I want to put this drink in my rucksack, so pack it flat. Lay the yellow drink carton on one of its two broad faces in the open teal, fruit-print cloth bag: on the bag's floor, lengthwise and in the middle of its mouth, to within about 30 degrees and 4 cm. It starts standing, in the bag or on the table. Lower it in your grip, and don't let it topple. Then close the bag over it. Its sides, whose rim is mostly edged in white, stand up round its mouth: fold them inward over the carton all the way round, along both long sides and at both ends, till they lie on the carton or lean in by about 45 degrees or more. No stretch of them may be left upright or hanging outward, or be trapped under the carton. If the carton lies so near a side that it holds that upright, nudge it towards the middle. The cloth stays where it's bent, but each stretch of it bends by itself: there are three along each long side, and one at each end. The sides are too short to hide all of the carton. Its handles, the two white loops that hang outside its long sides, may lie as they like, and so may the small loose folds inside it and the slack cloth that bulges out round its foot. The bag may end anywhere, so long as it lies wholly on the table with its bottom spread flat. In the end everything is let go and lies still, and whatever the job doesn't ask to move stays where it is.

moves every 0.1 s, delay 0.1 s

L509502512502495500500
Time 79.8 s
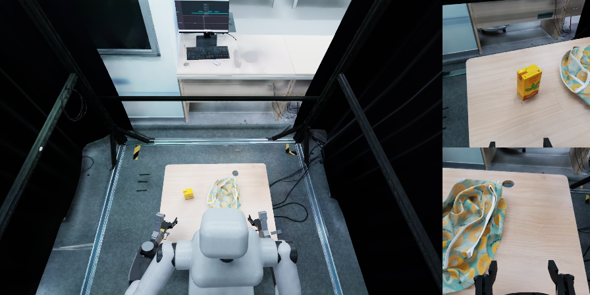C557 R561836342486558580599501516071e579764215 L429837337520559578597500475071e420757218

L518504523504489500500
L525502527506489499500
L526501529506489499500
L525503529505488499500
L525503528505489498500
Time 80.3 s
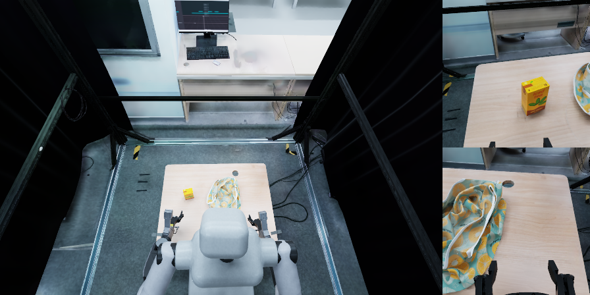C557 R561836342486558580599501516071e579764215 L438839349502553585600503495071e430769221

L525503528506489498500
L524503528506488499500
L523503527505489499500
L516501518503494498500
L513501514503495499500
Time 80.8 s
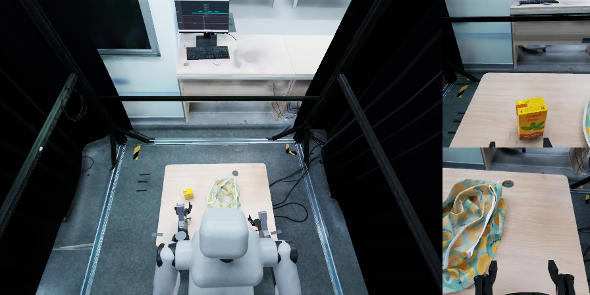C557 R561836342486558580599501516071e579764215 L448841361488546588599501513071e444782229

L510502513503494500500
L513502514502495499500e507511515
L510501512502496499500e500509514
L509500510502497500500
L506501507
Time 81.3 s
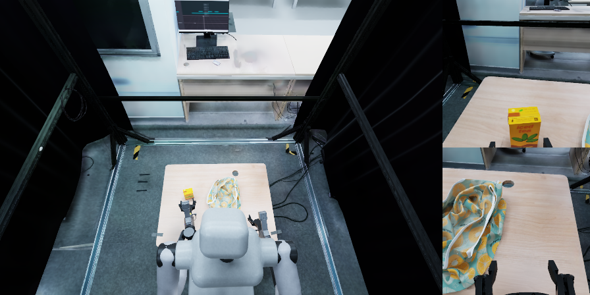C557 R561836342486558580599501516071e579764215 L452842366479543588597501522071e448787235

L506500506501498499500
L504500506501498500500e494505509
L505500505501498500500e491505510
L505499506501499500500
L505500505501498500500
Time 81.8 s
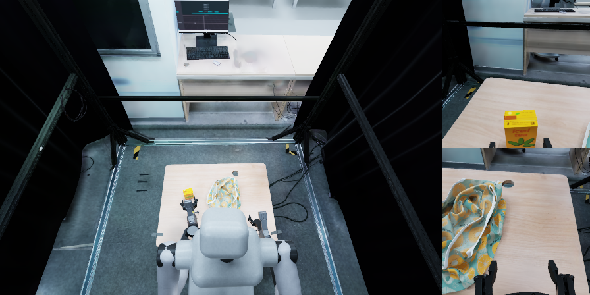C557 R561836342486558580599501516071e579764215 L454842369476542588597501526071e448789238

L503500504
L503500502e496501503
Le494500502
hold
hold
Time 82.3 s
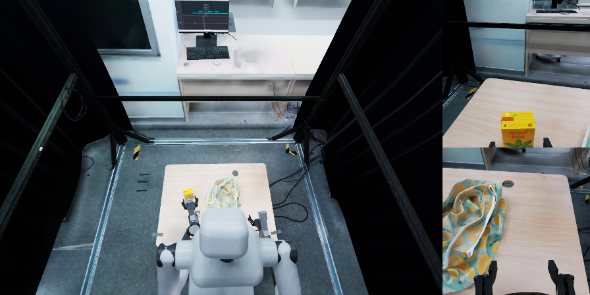C557 R561836342486558580599501516071e579764215 L455842370475541588596501527071e448790240

hold
L496508511
L493517521500501500500
L492521523
L494520519
L496518515e494507521
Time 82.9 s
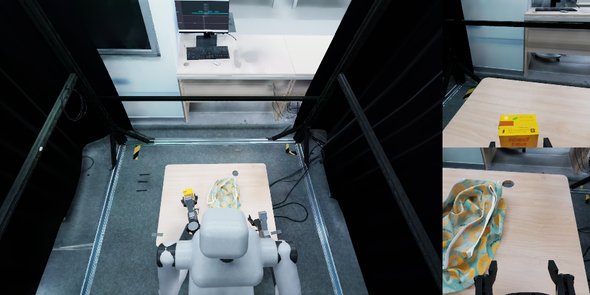C557 R561836342486558580599501516071e579764215 L453848376476541588597501526071e447793247

L497515512e492505518
L497510509
L498508507
L499507506
L499506505
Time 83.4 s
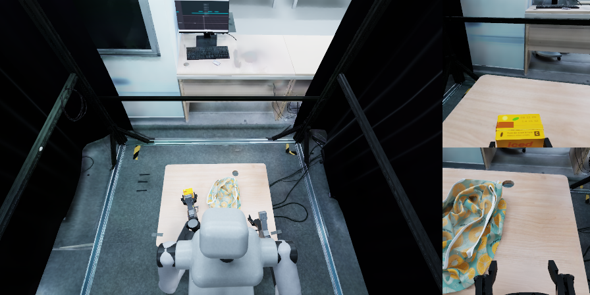C557 R561836342486558580599501516071e579764215 L451855381476541588596501526071e446795254

L500505504
L500505504e494501508
L499505504e493501508
L499504504
L499504504
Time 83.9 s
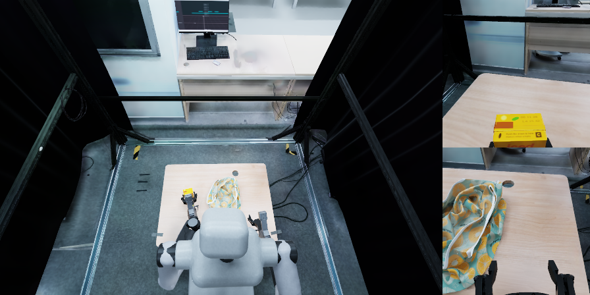C557 R561836342486558580599501516071e579764215 L450858383476541588596501526071e445796257

L500503502
L501501501500500499460
L501500500500500499460
L501500500500500500460
L501500500500500500460
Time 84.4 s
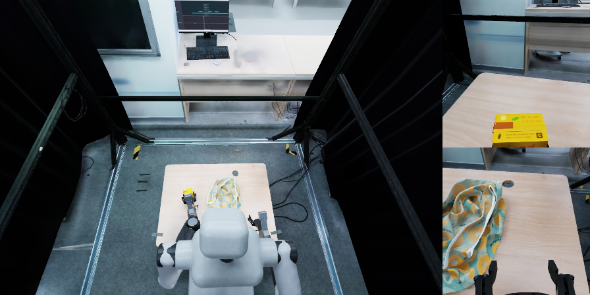C557 R561836342486558580599501516071e579764215 L450858384476541588596501526062e444796257

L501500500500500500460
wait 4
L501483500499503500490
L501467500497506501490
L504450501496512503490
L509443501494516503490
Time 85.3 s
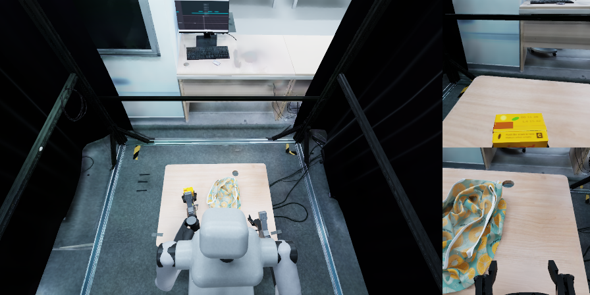C557 R561836342486558580599501516071e579764215 L452851383482545587598503519062e440794255

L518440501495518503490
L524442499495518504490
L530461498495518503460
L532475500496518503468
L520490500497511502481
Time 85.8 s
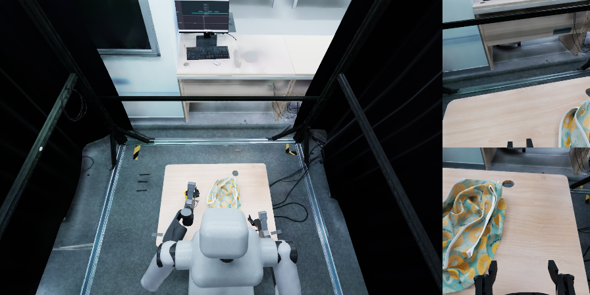C557 R561836342486558580599501516071e579764215 L466827383509556582598509483006e426790255

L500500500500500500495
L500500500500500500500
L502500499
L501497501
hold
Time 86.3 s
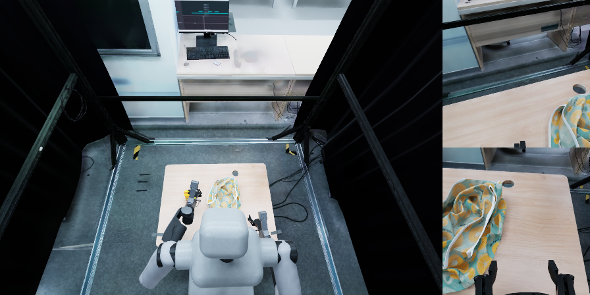C557 R561836342486558580599501516071e579764215 L468826383511556582598509481000e425789255

hold
L492509490500493499540
L485518480501487497540
L490519480499489497540
L489520480499489498540
L487517481500488498529
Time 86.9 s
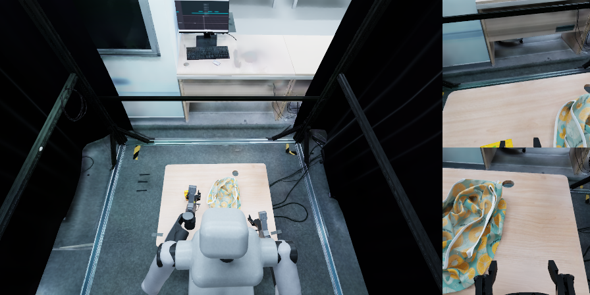C557 R561836342486558580599501516071e579764215 L463831377501555584600506495048e429789250

L488520479499489498516
L493511488500494498500
L494510490499495499500
L492509491500494499500
L493510490500494499500
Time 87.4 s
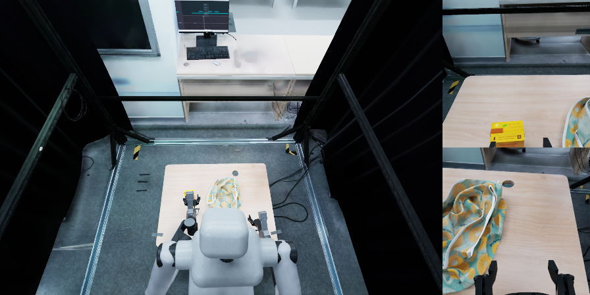C557 R561836342486558580599501516071e579764215 L459837371490554583599503510070e434789243

L494509491499495499500
L495507493499496499500
L495505494500496499500
L496505495500497500500
L496505495500497500500
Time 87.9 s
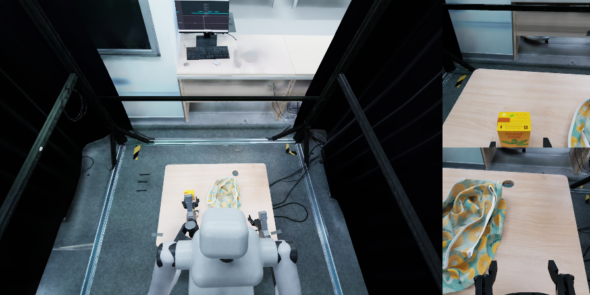C557 R561836342486558580599501516071e579764215 L457840368485554583599501517070e437788241

L497505495
L497505494499497499500
L497503496
L498502498
hold
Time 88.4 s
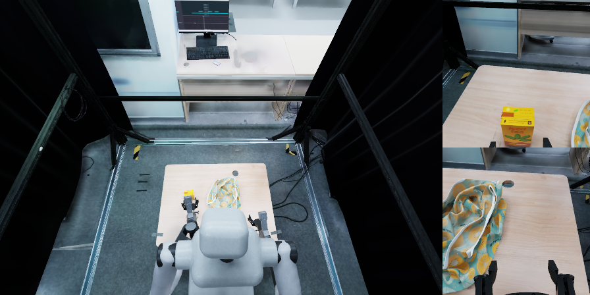C557 R561836342486558580599501516071e579764215 L456841366482555582598500521070e437788241

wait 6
L497509511500506500500
L493519522500511500500
L490512519501507502500
L493512516
L498517516
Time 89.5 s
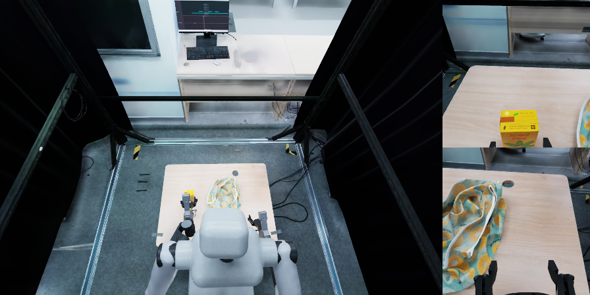C557 R561836342486558580599501516071e579764215 L453848372490555583599500512070e434789245

L499518515
L500513513
L501508510
L501507509
L501506508
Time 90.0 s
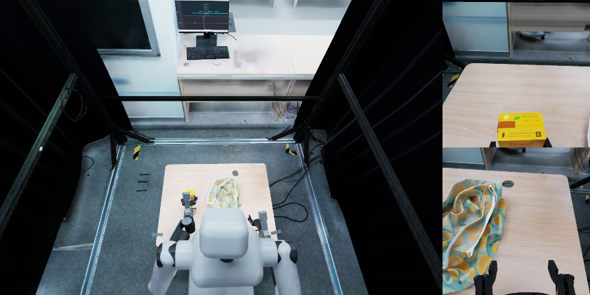C557 R561836342486558580599501516071e579764215 L452855377490555583599501512070e435792251

L501505507
L501504506
L501504505
L501503505
L501503505
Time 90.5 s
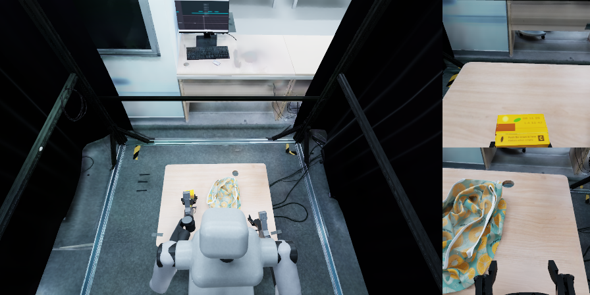C557 R561836342486558580599501516071e579764215 L452858380490555583599501512070e436793254

L501503505
L502501503
L502499502500501500460
L502499502500501500460
L501499502500500500460
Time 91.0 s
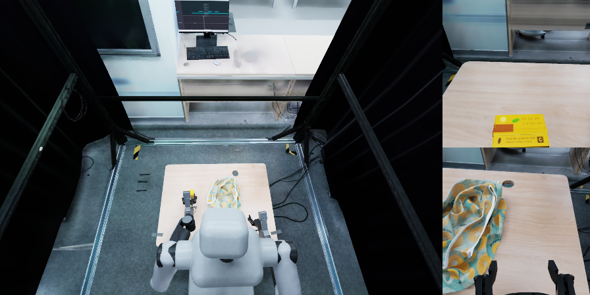C557 R561836342486558580599501516071e579764215 L452859381490555583599501512062e437793255

L501499502501500500460
L501499501501500500460
hold
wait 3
L500482501499503501490
L500466501498507501490
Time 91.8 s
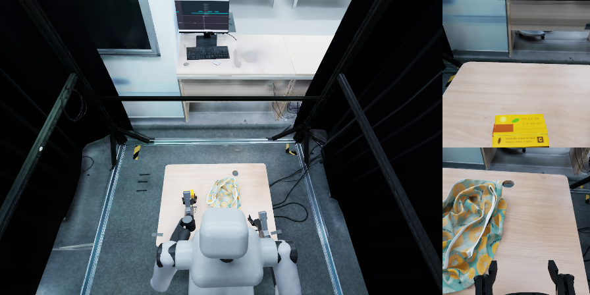C557 R561836342486558580599501516071e579764215 L453858381490556583599501511062e436793255

L506450502498512502490
L513445500496517503490
L517452501497515502490
L515463502499511502490
L517471502499510501490
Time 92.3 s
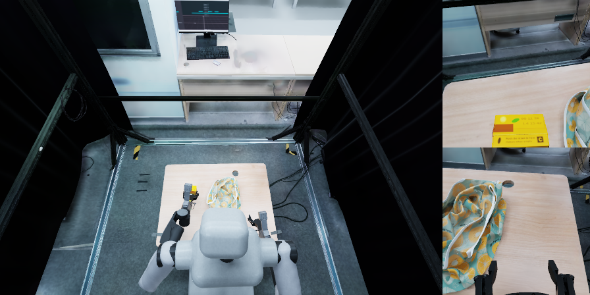C557 R561836342486558580599501516071e579764215 L459838380507561579599504488062e424789254

L518470502499509501490
L525476502499512501490
L533483502498515501490
L528489501498512501490
L530491502499512501490
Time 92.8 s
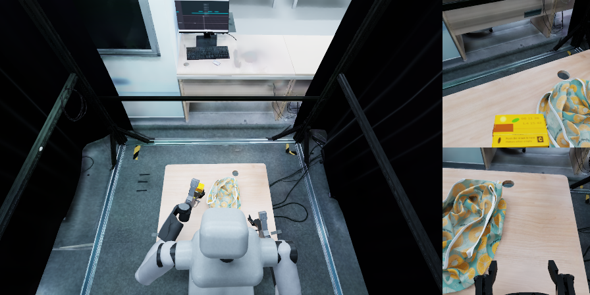C557 R561836342486558580599501516071e579764215 L472828380522565573594505467062e419787261

L534496501498515502490
L528498501499513502490
L511497503507520516490
L501499502514530529490
L497499502517534534490
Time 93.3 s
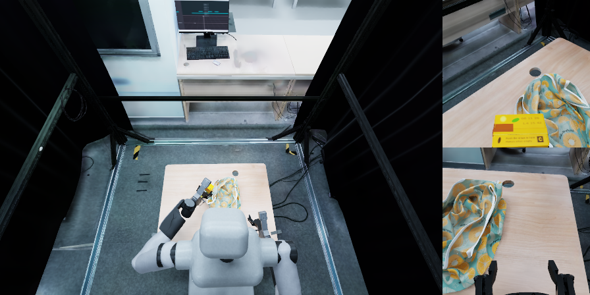C557 R561836342486558580599501516071e579764215 L484826380534567566572527436062e411782275

L497499501517534534490
L497499501517534534490
L497499502517533534490
L497499502517533534490
L498498502517533533490
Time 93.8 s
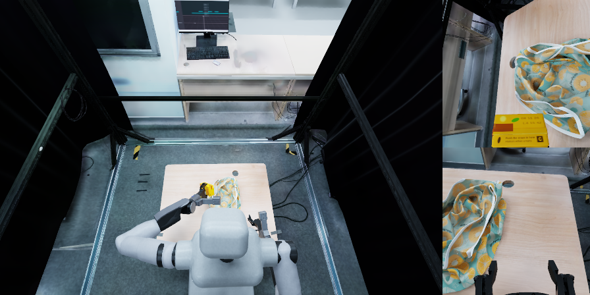C557 R561836342486558580599501516071e579764215 L484827380533567566493572431062e397764291

L497498503517533533490
L497498503517533533490
L497498503517533533490
L497498503517533533490
L513499502509525520490e504498511
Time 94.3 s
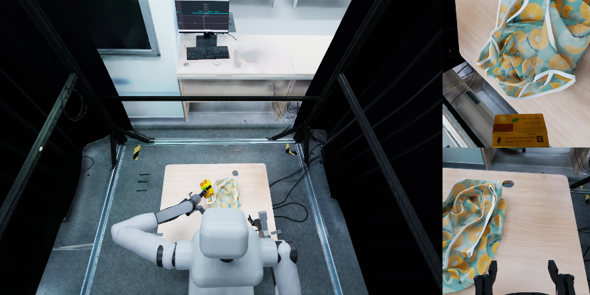C557 R561836342486558580599501516071e579764215 L484827379534567566425562476061e395756299

L528499502499516507490e511507515
L531496503498511501490
L530496504498508505490
L533498503497507510490
L533495502498506508490
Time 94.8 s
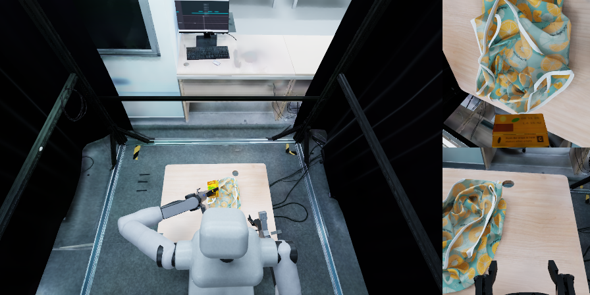C557 R561836342486558580599501516071e579764215 L496828379537574556411546498061e401758307

L532500502500504509490
L533507502501502513490
L535506500501503511490
L528511500501503511490
L518518501501502512490
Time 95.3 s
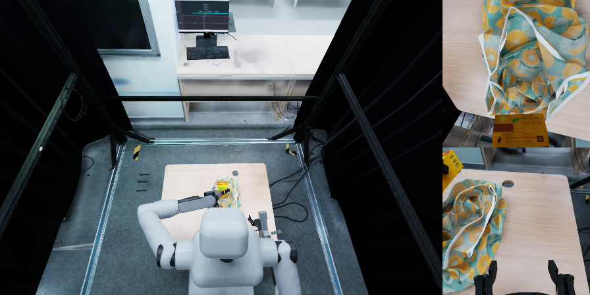C557 R561836342486558580599501516071e579764215 L511830379524581554404527503061e417763322

L515519500501502510490
L510512501501501507490
L505510501501501506490
L502510502501501506490
L500511501500501506490
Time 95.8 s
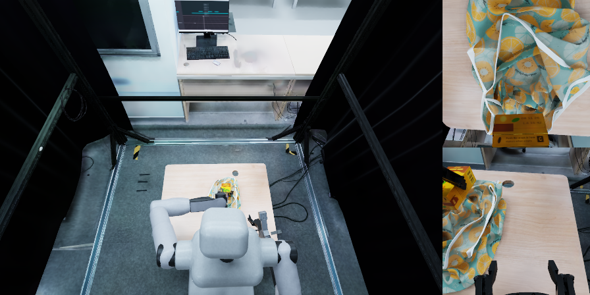C557 R561836342486558580599501516071e579764215 L515839379511583554401510506061e430766327

L501508501500501505490
L501506501500500504490
L501505501501500503490e507493508
L500505501501500502490e506491508
L500504502501501503490
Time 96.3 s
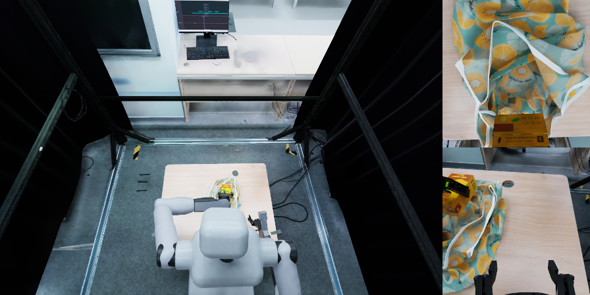C557 R561836342486558580599501516071e579764215 L515843379506584554400503507061e434765329

L500504502500501503490
L501503501
hold
Le502496503
Le502496503
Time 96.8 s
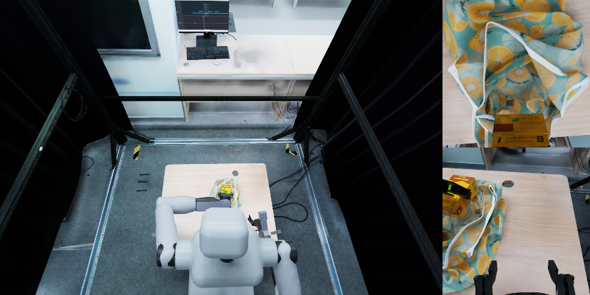C557 R561836342486558580599501516071e579764215 L515844379504584554400500508061e436764331

L501499502
hold
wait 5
L500515500
L500530500
L498532497
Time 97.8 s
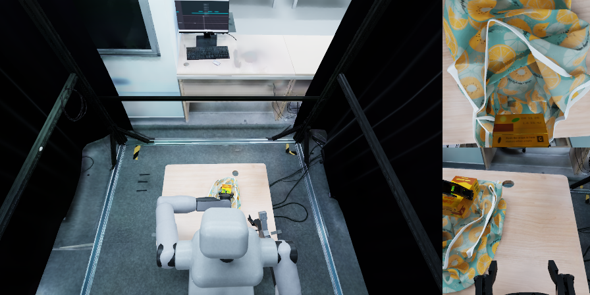C557 R561836342486558580599501516071e579764215 L516847380505583555400501508061e437764331

L498528497
L499524499
L499522498
L499518498
L499514498
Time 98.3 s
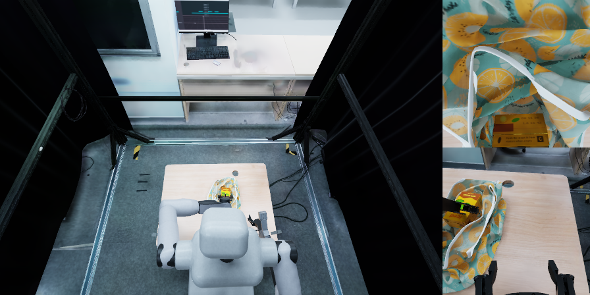C557 R561836342486558580599501516071e579764215 L516860380504584555400500508061e440769329

L499511499
L500509499
L500508499
L500507498
L500507498
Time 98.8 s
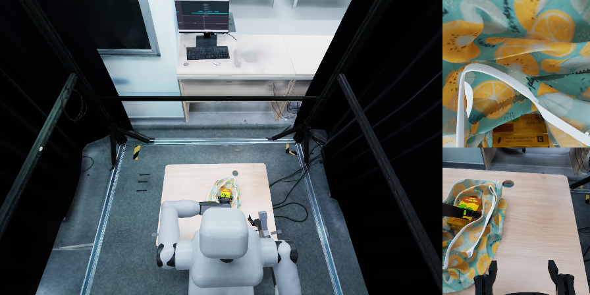C557 R561836342486558580599501516071e579764215 L515864380504584555400500507061e442771328

L500507498
L500507499e504500501
L500504499e503499502
L499503498
L498503497
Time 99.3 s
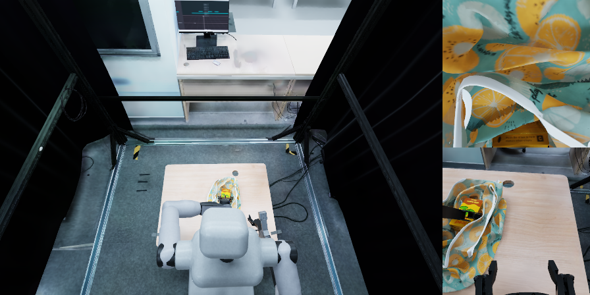C557 R561836342486558580599501516071e579764215 L516866380504583555400500507062e443771328

L499503497
L499503498
L499502498
L499502498
L499502498
L499502498
L499502498
L499501498
L499501498
L499501498
L499501499
hold
L499501499500500500514
L499501499500500500510
L499500500500500500508
L502496505
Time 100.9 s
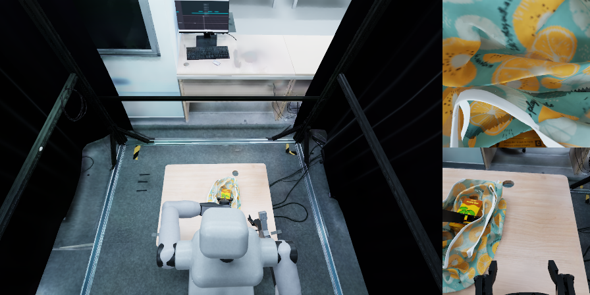C557 R561836342486558580599501516071e579764215 L515868379504584554400500508070e443771328

L502496505
L501497504
L501498502
L501488495
L500478487
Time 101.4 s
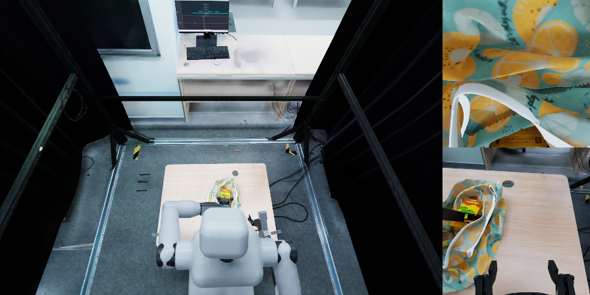C557 R561836342486558580599501516071e579764215 L515865379504584554400500507070e442770328

L500462489
L500451494
L501446501
L501448501
L501470502
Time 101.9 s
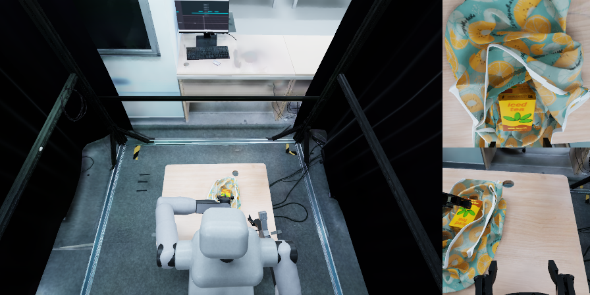C557 R561836342486558580599501516071e579764215 L515845375504584554400500507070e436764331

L501490502e500493504
Le501496503
hold
hold
hold
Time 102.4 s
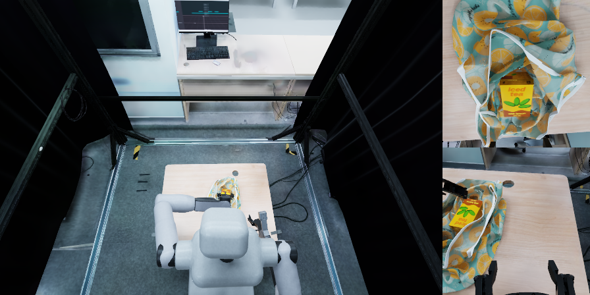C557 R561836342486558580599501516071e579766217 L515840376504584555400500508070e434761332

hold
R495503514499500500460 L499503493500503500460
R490506527497500499460 L498504488500506500460
R487504537498500499460 L495506486500507501460
R490501527500500500461 L496504491500505501461
R491501526499500500473 L497504491501505500473e495490504
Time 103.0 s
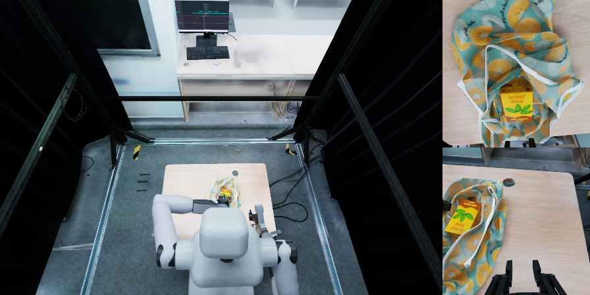C557 R558838351487561578599501516019e579774223 L515842372508584554401500515019e432760332

R489506529497500499490e501527530 L497504489501506500490e494488504
R487504537498500500500e501530537 L494504487501508501500
R490502526 L496502492501505500500
R491501527499499499500 L495504491500505500500
R489506530497499499500 L497504489500506500500
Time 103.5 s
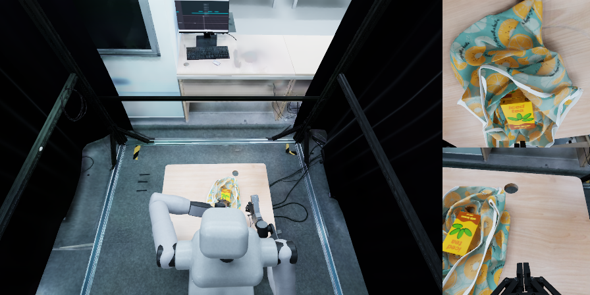C557 R553842365487566574599501516000e577786238 L514844366515583554404501526000e428757332

R487504537498500500500 L495505487500507501500
R491501526 L497503492501505500500
R490502526499500500500 L496504492501505500500
R489506530497500499500e497513536 L496504489500506500500e495492501
R486504537497500499500e497513543 L495505486500507501500e494492501
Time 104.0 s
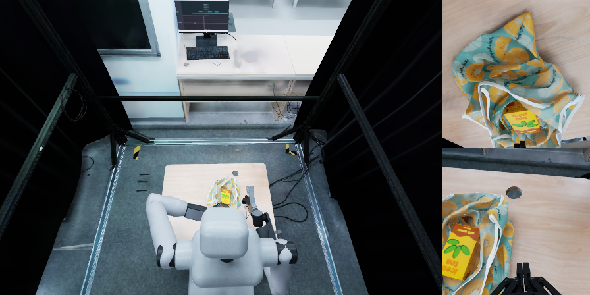C557 R548844377488569571599501516000e574794251 L513846361521583553406501535000e425756331

R491501526 L496503492501505500500
R491502525499499500500 L496504491500505500500
R489506529497499499500 L496504489500506500500
R486505536497500499500 L495505487501507500500
R490501526 L496504491501505501500
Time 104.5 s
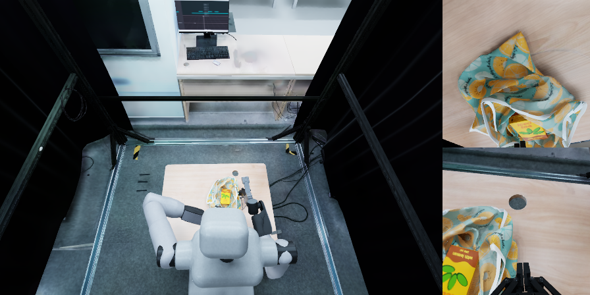C557 R543848393489573567599500517000e572798270 L511848354528582550412501547000e422754331

R490502525499500500500e499500530 L496504491500505501500
R489506529497499500500e499499537 L497503489500507500500
R488505536497499499500 L495505487500507500500
R491501525 L495504492501504500500
R489502525498500499500 L496504491501505500500
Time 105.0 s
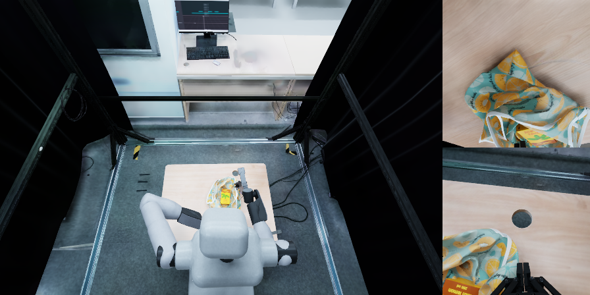C557 R538850405489576564599500517000e569798286 L510850349532582548416501555000e420753330

R489506530497500499500e496492538 L496504488500507500500
R486504536497499499500e495488545 L495505486500507501500
R494501525 L496503492501504501500
R491501525499500499500 L497504491500505500500
R487506529497500500500 L496505489500507500500e491503492
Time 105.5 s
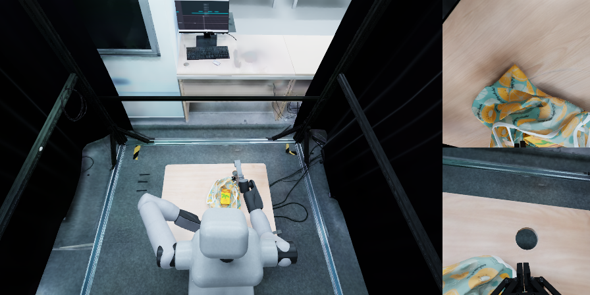C557 R534853418490579561599499517000e565794302 L509851344537581545422500563000e418752329

R485505535497500500500e489476546 L494506487501507501500e489504490
R491500525e496481533 L496504490500503500500
R496509503 L497505487499505500500
R495523485 L496506483500509500500
R495525481 L494506486501507500500e490503490
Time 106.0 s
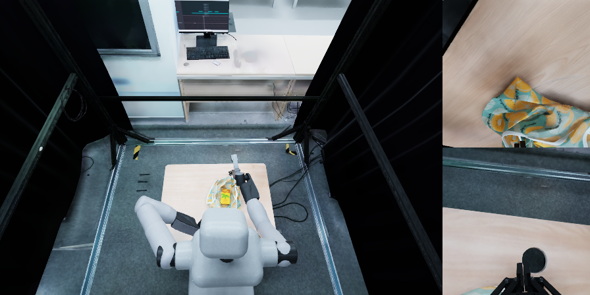C557 R529858426490580559599500517000e562788312 L508854337543581540432500573000e415754326

R493514478 L501515503e499512492
R492504476 L508525514
R492502479e508508485 L508521515
R493503480e510506488 L512510519
R496501481 L517504527
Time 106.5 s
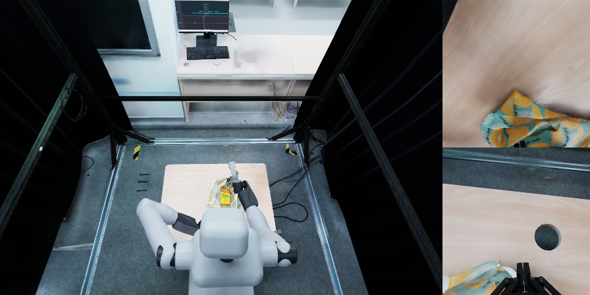C557 R526862416490580559599500517000e563793304 L510862341544581539433500575000e418758325

R494502478 L520501532
R491504472 L518502531
R490506469 L516503527e513506504
R492506477 L509502518e507505501
R498480497e508500501 L500478500
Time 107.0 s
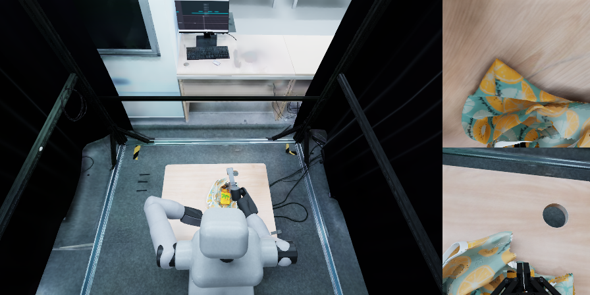C557 R522863405490580559599500517000e565796296 L518863353544581540434500575000e423759329

R503454512e509496512 L494455488
R504461515 L496465494
R501485507 L499487501
L499499502
hold
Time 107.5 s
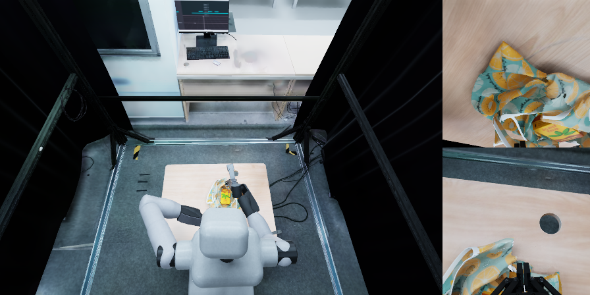C557 R523852407490580559599500517000e568795296 L517852351544581540434500575000e420755329

hold
R511490495 L509497498
R520480490 L519494495
R524475490 L526492492
R527486487 L526496491
R532495484e532499485 L526500491
R532501483e534497486 L524502491
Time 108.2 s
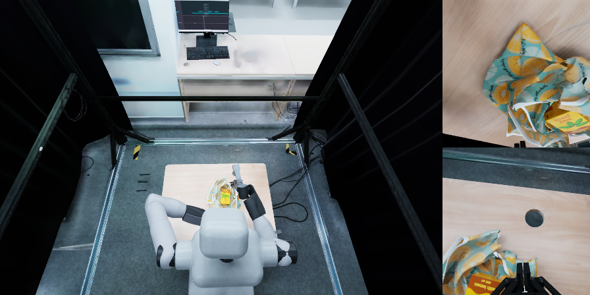C557 R534844401489581558599501517000e576796291 L527849349544580540433499574000e427758331

R529511487 L523506492
R525521487 L524510492
R525526486 L524512492
R506529491 L506518498
R486530497 L488526504
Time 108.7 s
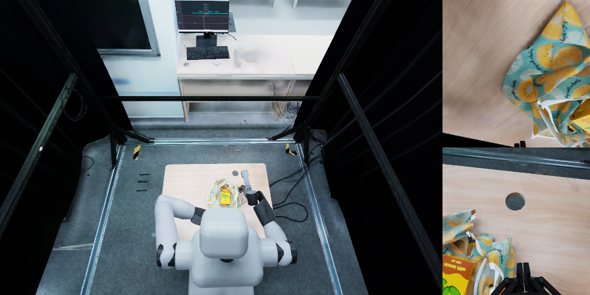C557 R545851396490580559599500517000e586795285 L536853346544580540434500575000e435763331

R479522498 L482524505e490507492
R474510500 L476513507e483501493
R468504502 L471505509
R461502502 L467503513
R465502502 L470504512
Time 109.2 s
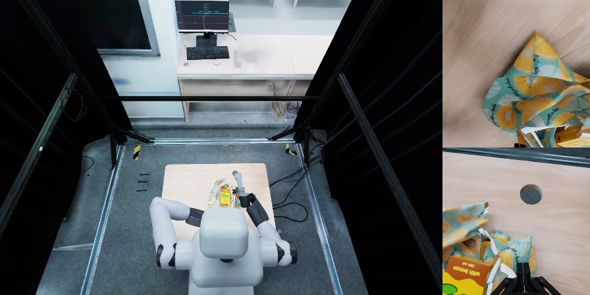C557 R534859395491581558599499517000e579796287 L526860350544581539434500575000e429763329

R467503502 L471505511
R480502501 L482503507
R498478499 L499478501
R512456499 L513454496
R510464503 L513464498
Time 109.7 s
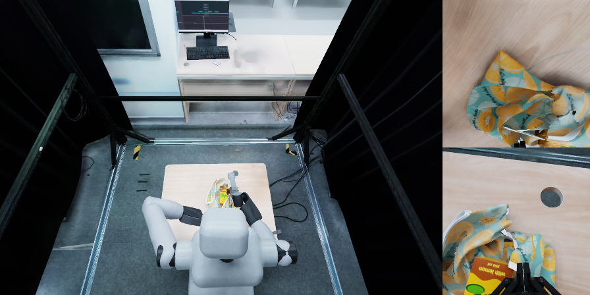C557 R526855395490581557598500517000e573797288 L518856352543581539433499574000e422759328

R503487503 L506487500e496500498
Le497504496
hold
hold
hold
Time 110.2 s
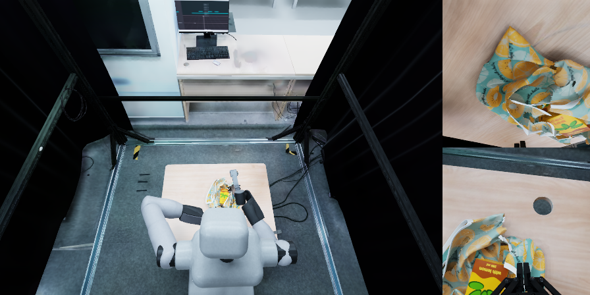C557 R527849396490580559599500517000e573797289 L520850352544580540433500575000e419756328

R490502511 L486502502
R481504522 L473502505
R479501522 L472502507
R479501523 L474501508
R476503526e487490533 L471501507
R479501523e491489530 L473502507
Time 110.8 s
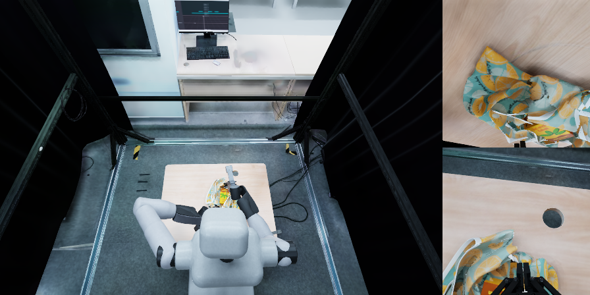C557 R519851405490581558599500517000e567795297 L509851354544580539434500575000e412753325

R481500525 L473502507
R478503527 L470501507
R478501522 L473501507
R479501523 L473502508
R476502526e480477533 L470502508e483494484
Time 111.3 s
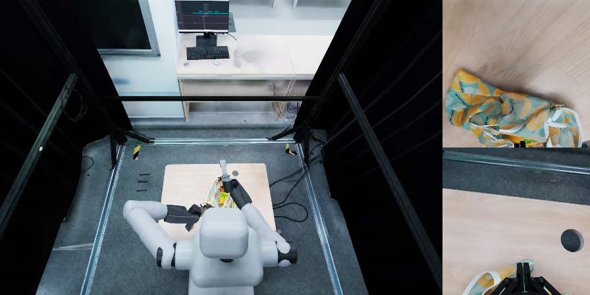C557 R509854418490581558599500517000e559789311 L495852357545580539434500575000e405748319

R479501523e483477530 L472502508e485495485
R496509506 L495513506
R506521488 L515524505
R509523483 L518521502
R511512477 L522511503
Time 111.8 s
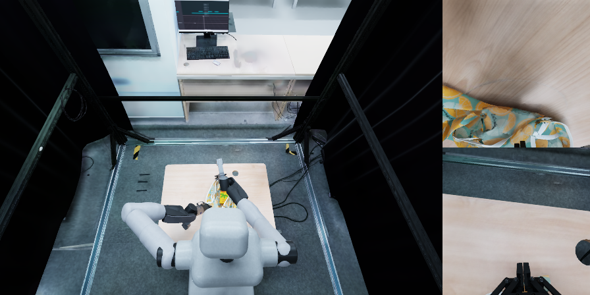C557 R506860419490581558599500517000e558786315 L492859360544581540434499575000e405750319

R513503472 L528504506
R516504466e531516474 L535501506
R512504475e524508484 L524501504
R510504479 L523503504
R511504477 L525505505
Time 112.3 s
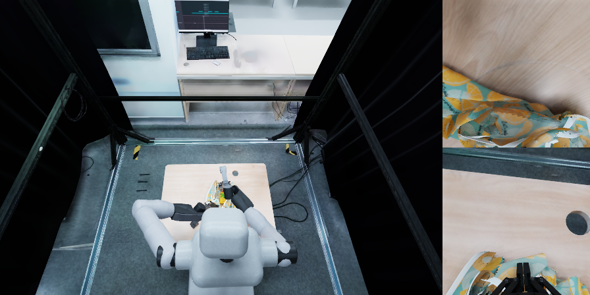C557 R512861407490580559599500517000e567792307 L504860363544581540433499574000e412755323

R508504483 L520502502e512511502
R499479499 L501478499e489494495
R492454512 L487455497
R492462514 L490465501
R495484507 L498486503
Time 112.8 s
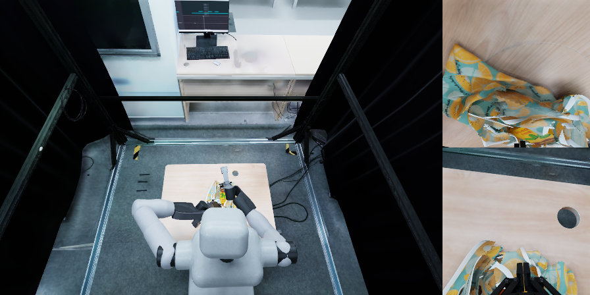C557 R513853405491581558599499517000e570793303 L506851362544581539433500575000e412754323

hold
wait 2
R512491497 L491501512
R525484495 L482502523
R532483496 L476503529
R531484495500500499540 L476503529
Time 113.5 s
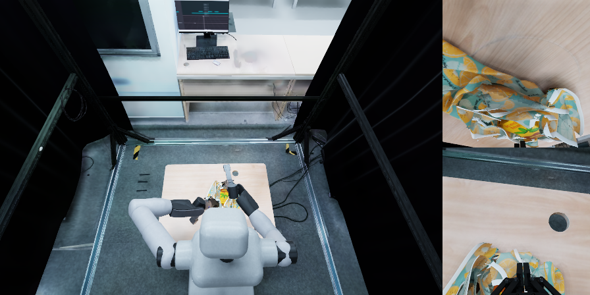C557 R518847404490581558598500517000e574793302 L502850368545581539434500575000e409750323

R531483494500500500540 L476504529
R531483495500500500540 L476503529
R532483494500500499540 L477503528
R532482494501500500529 L476503529
R530483495501501500515e529491494 L477504528
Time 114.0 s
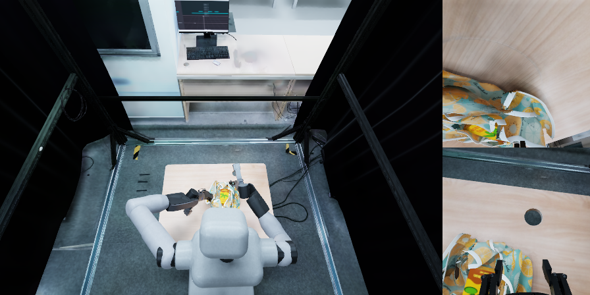C557 R535837401489581558598500518067e587792297 L490852382545581539434500575000e409748324

R531483495e530489496 L494512516
R533481496 L512520505
R532482496 L520523497
R531483494 L526515497
R531482494e533481495 L533507498e518516505
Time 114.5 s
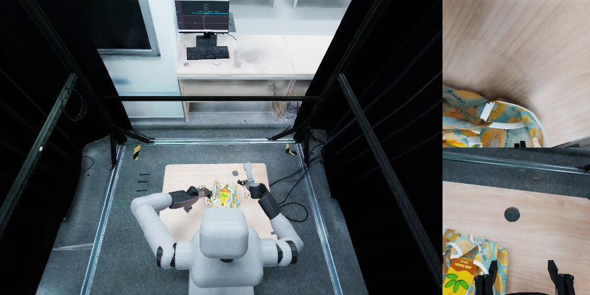C557 R549829398490581558599500517070e599787293 L493859387543581540433499574000e415752326

R531483495e535477497 L536503497e518515505
R521489499 L533504497
R507496500 L531506498
L519504499
Re511489506 L505493498
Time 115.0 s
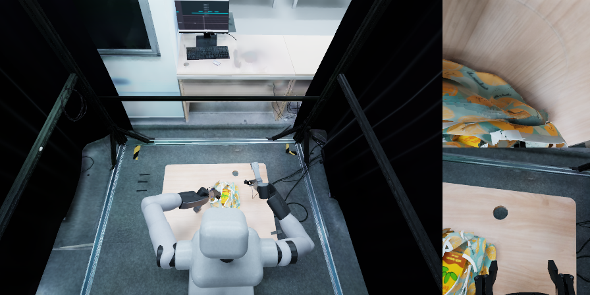C557 R557824396490581558599500517070e608781292 L508860387544580540434499575000e422757329

Re513486507 L496485498
R503499501 L495481501
L496484502
L497488502
Re510489506 L497490501
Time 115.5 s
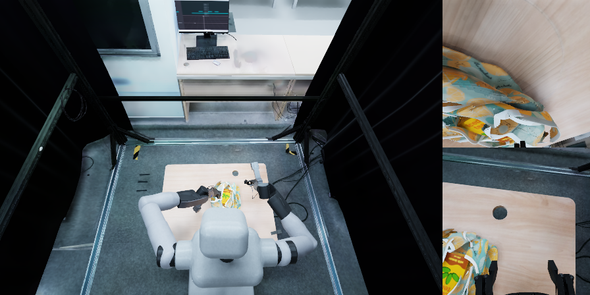C557 R557824396490581558599499517070e611779293 L506854386544581539434500575000e419754329

Re511488506 L497492501
R503499501 L498493501
L498494501
L498494501
L498494501
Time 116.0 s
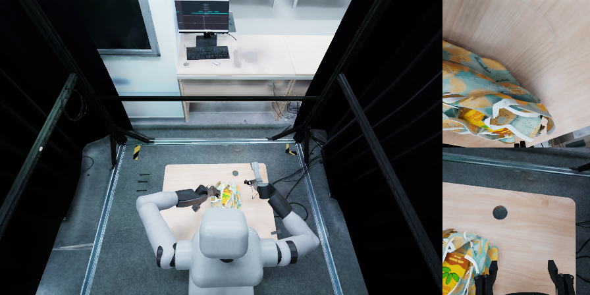C557 R557824396490581558599500517070e613776295 L504851386544581540434500575000e417752328

Re507492504 L499495501
Re506493504 L500497501
hold
hold
hold
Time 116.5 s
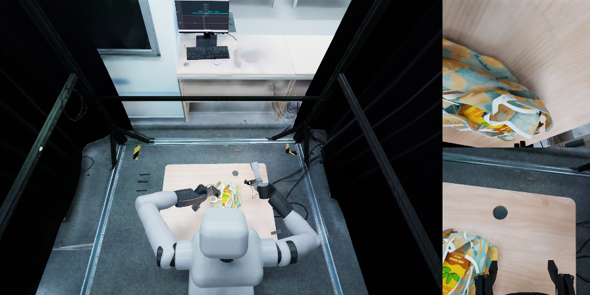C557 R557824396490581558599499517070e614775295 L504849386544581540434500575000e416751328

hold
L484487497
L469475494
L460470494500500501540
L461470493500500500540
L462469493500500500540
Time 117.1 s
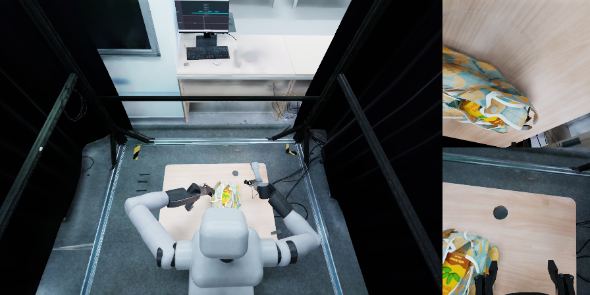C557 R557824396490581558599500517070e614775295 L491838383544581539434500575029e405743321

L461470493500500500540
L462469493501500500529
L460469493501500501516
L477482496
L492494501e495501491
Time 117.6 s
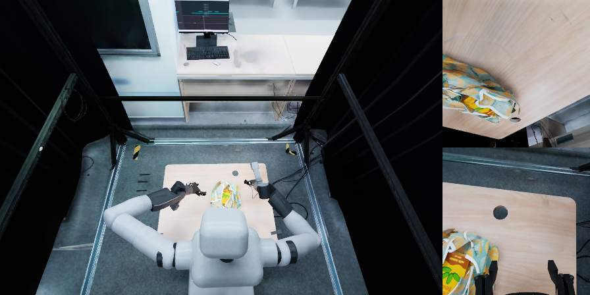C557 R557824396490581558599500517070e614775295 L474825380544581539434500575070e393734309

Le499505497
L500501498
L500502498
hold
hold
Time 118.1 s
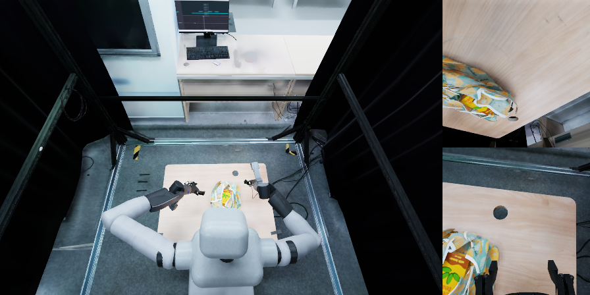C557 R557824396490581558599500517070e614775295 L473825380544581539434499575070e392734307

hold
hold
hold
hold
hold
hold
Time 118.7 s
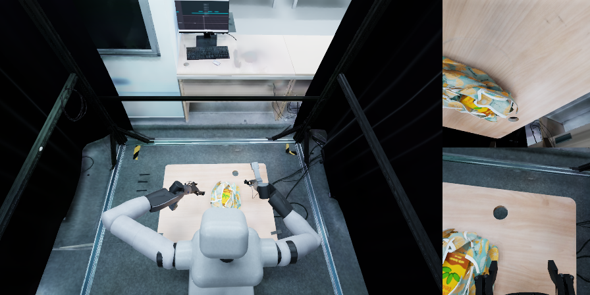C557 R557824396490581558599500517070e614775295 L473825380544581539434499575070e392734307

hold
hold
hold
hold
hold
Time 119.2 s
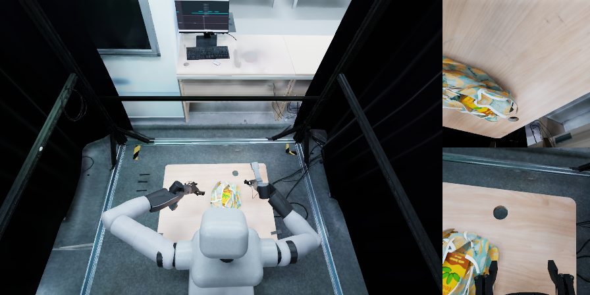C557 R557824396490581558599500517070e614775295 L473825380544581539434499575070e392734307

hold
hold
hold
hold
hold
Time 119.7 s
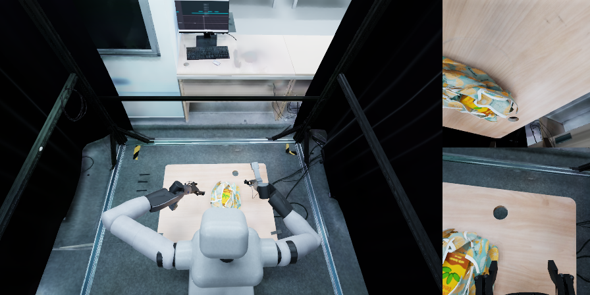C557 R557824396490581558599500517070e614775295 L473825380544581539434499575070e392734307

done
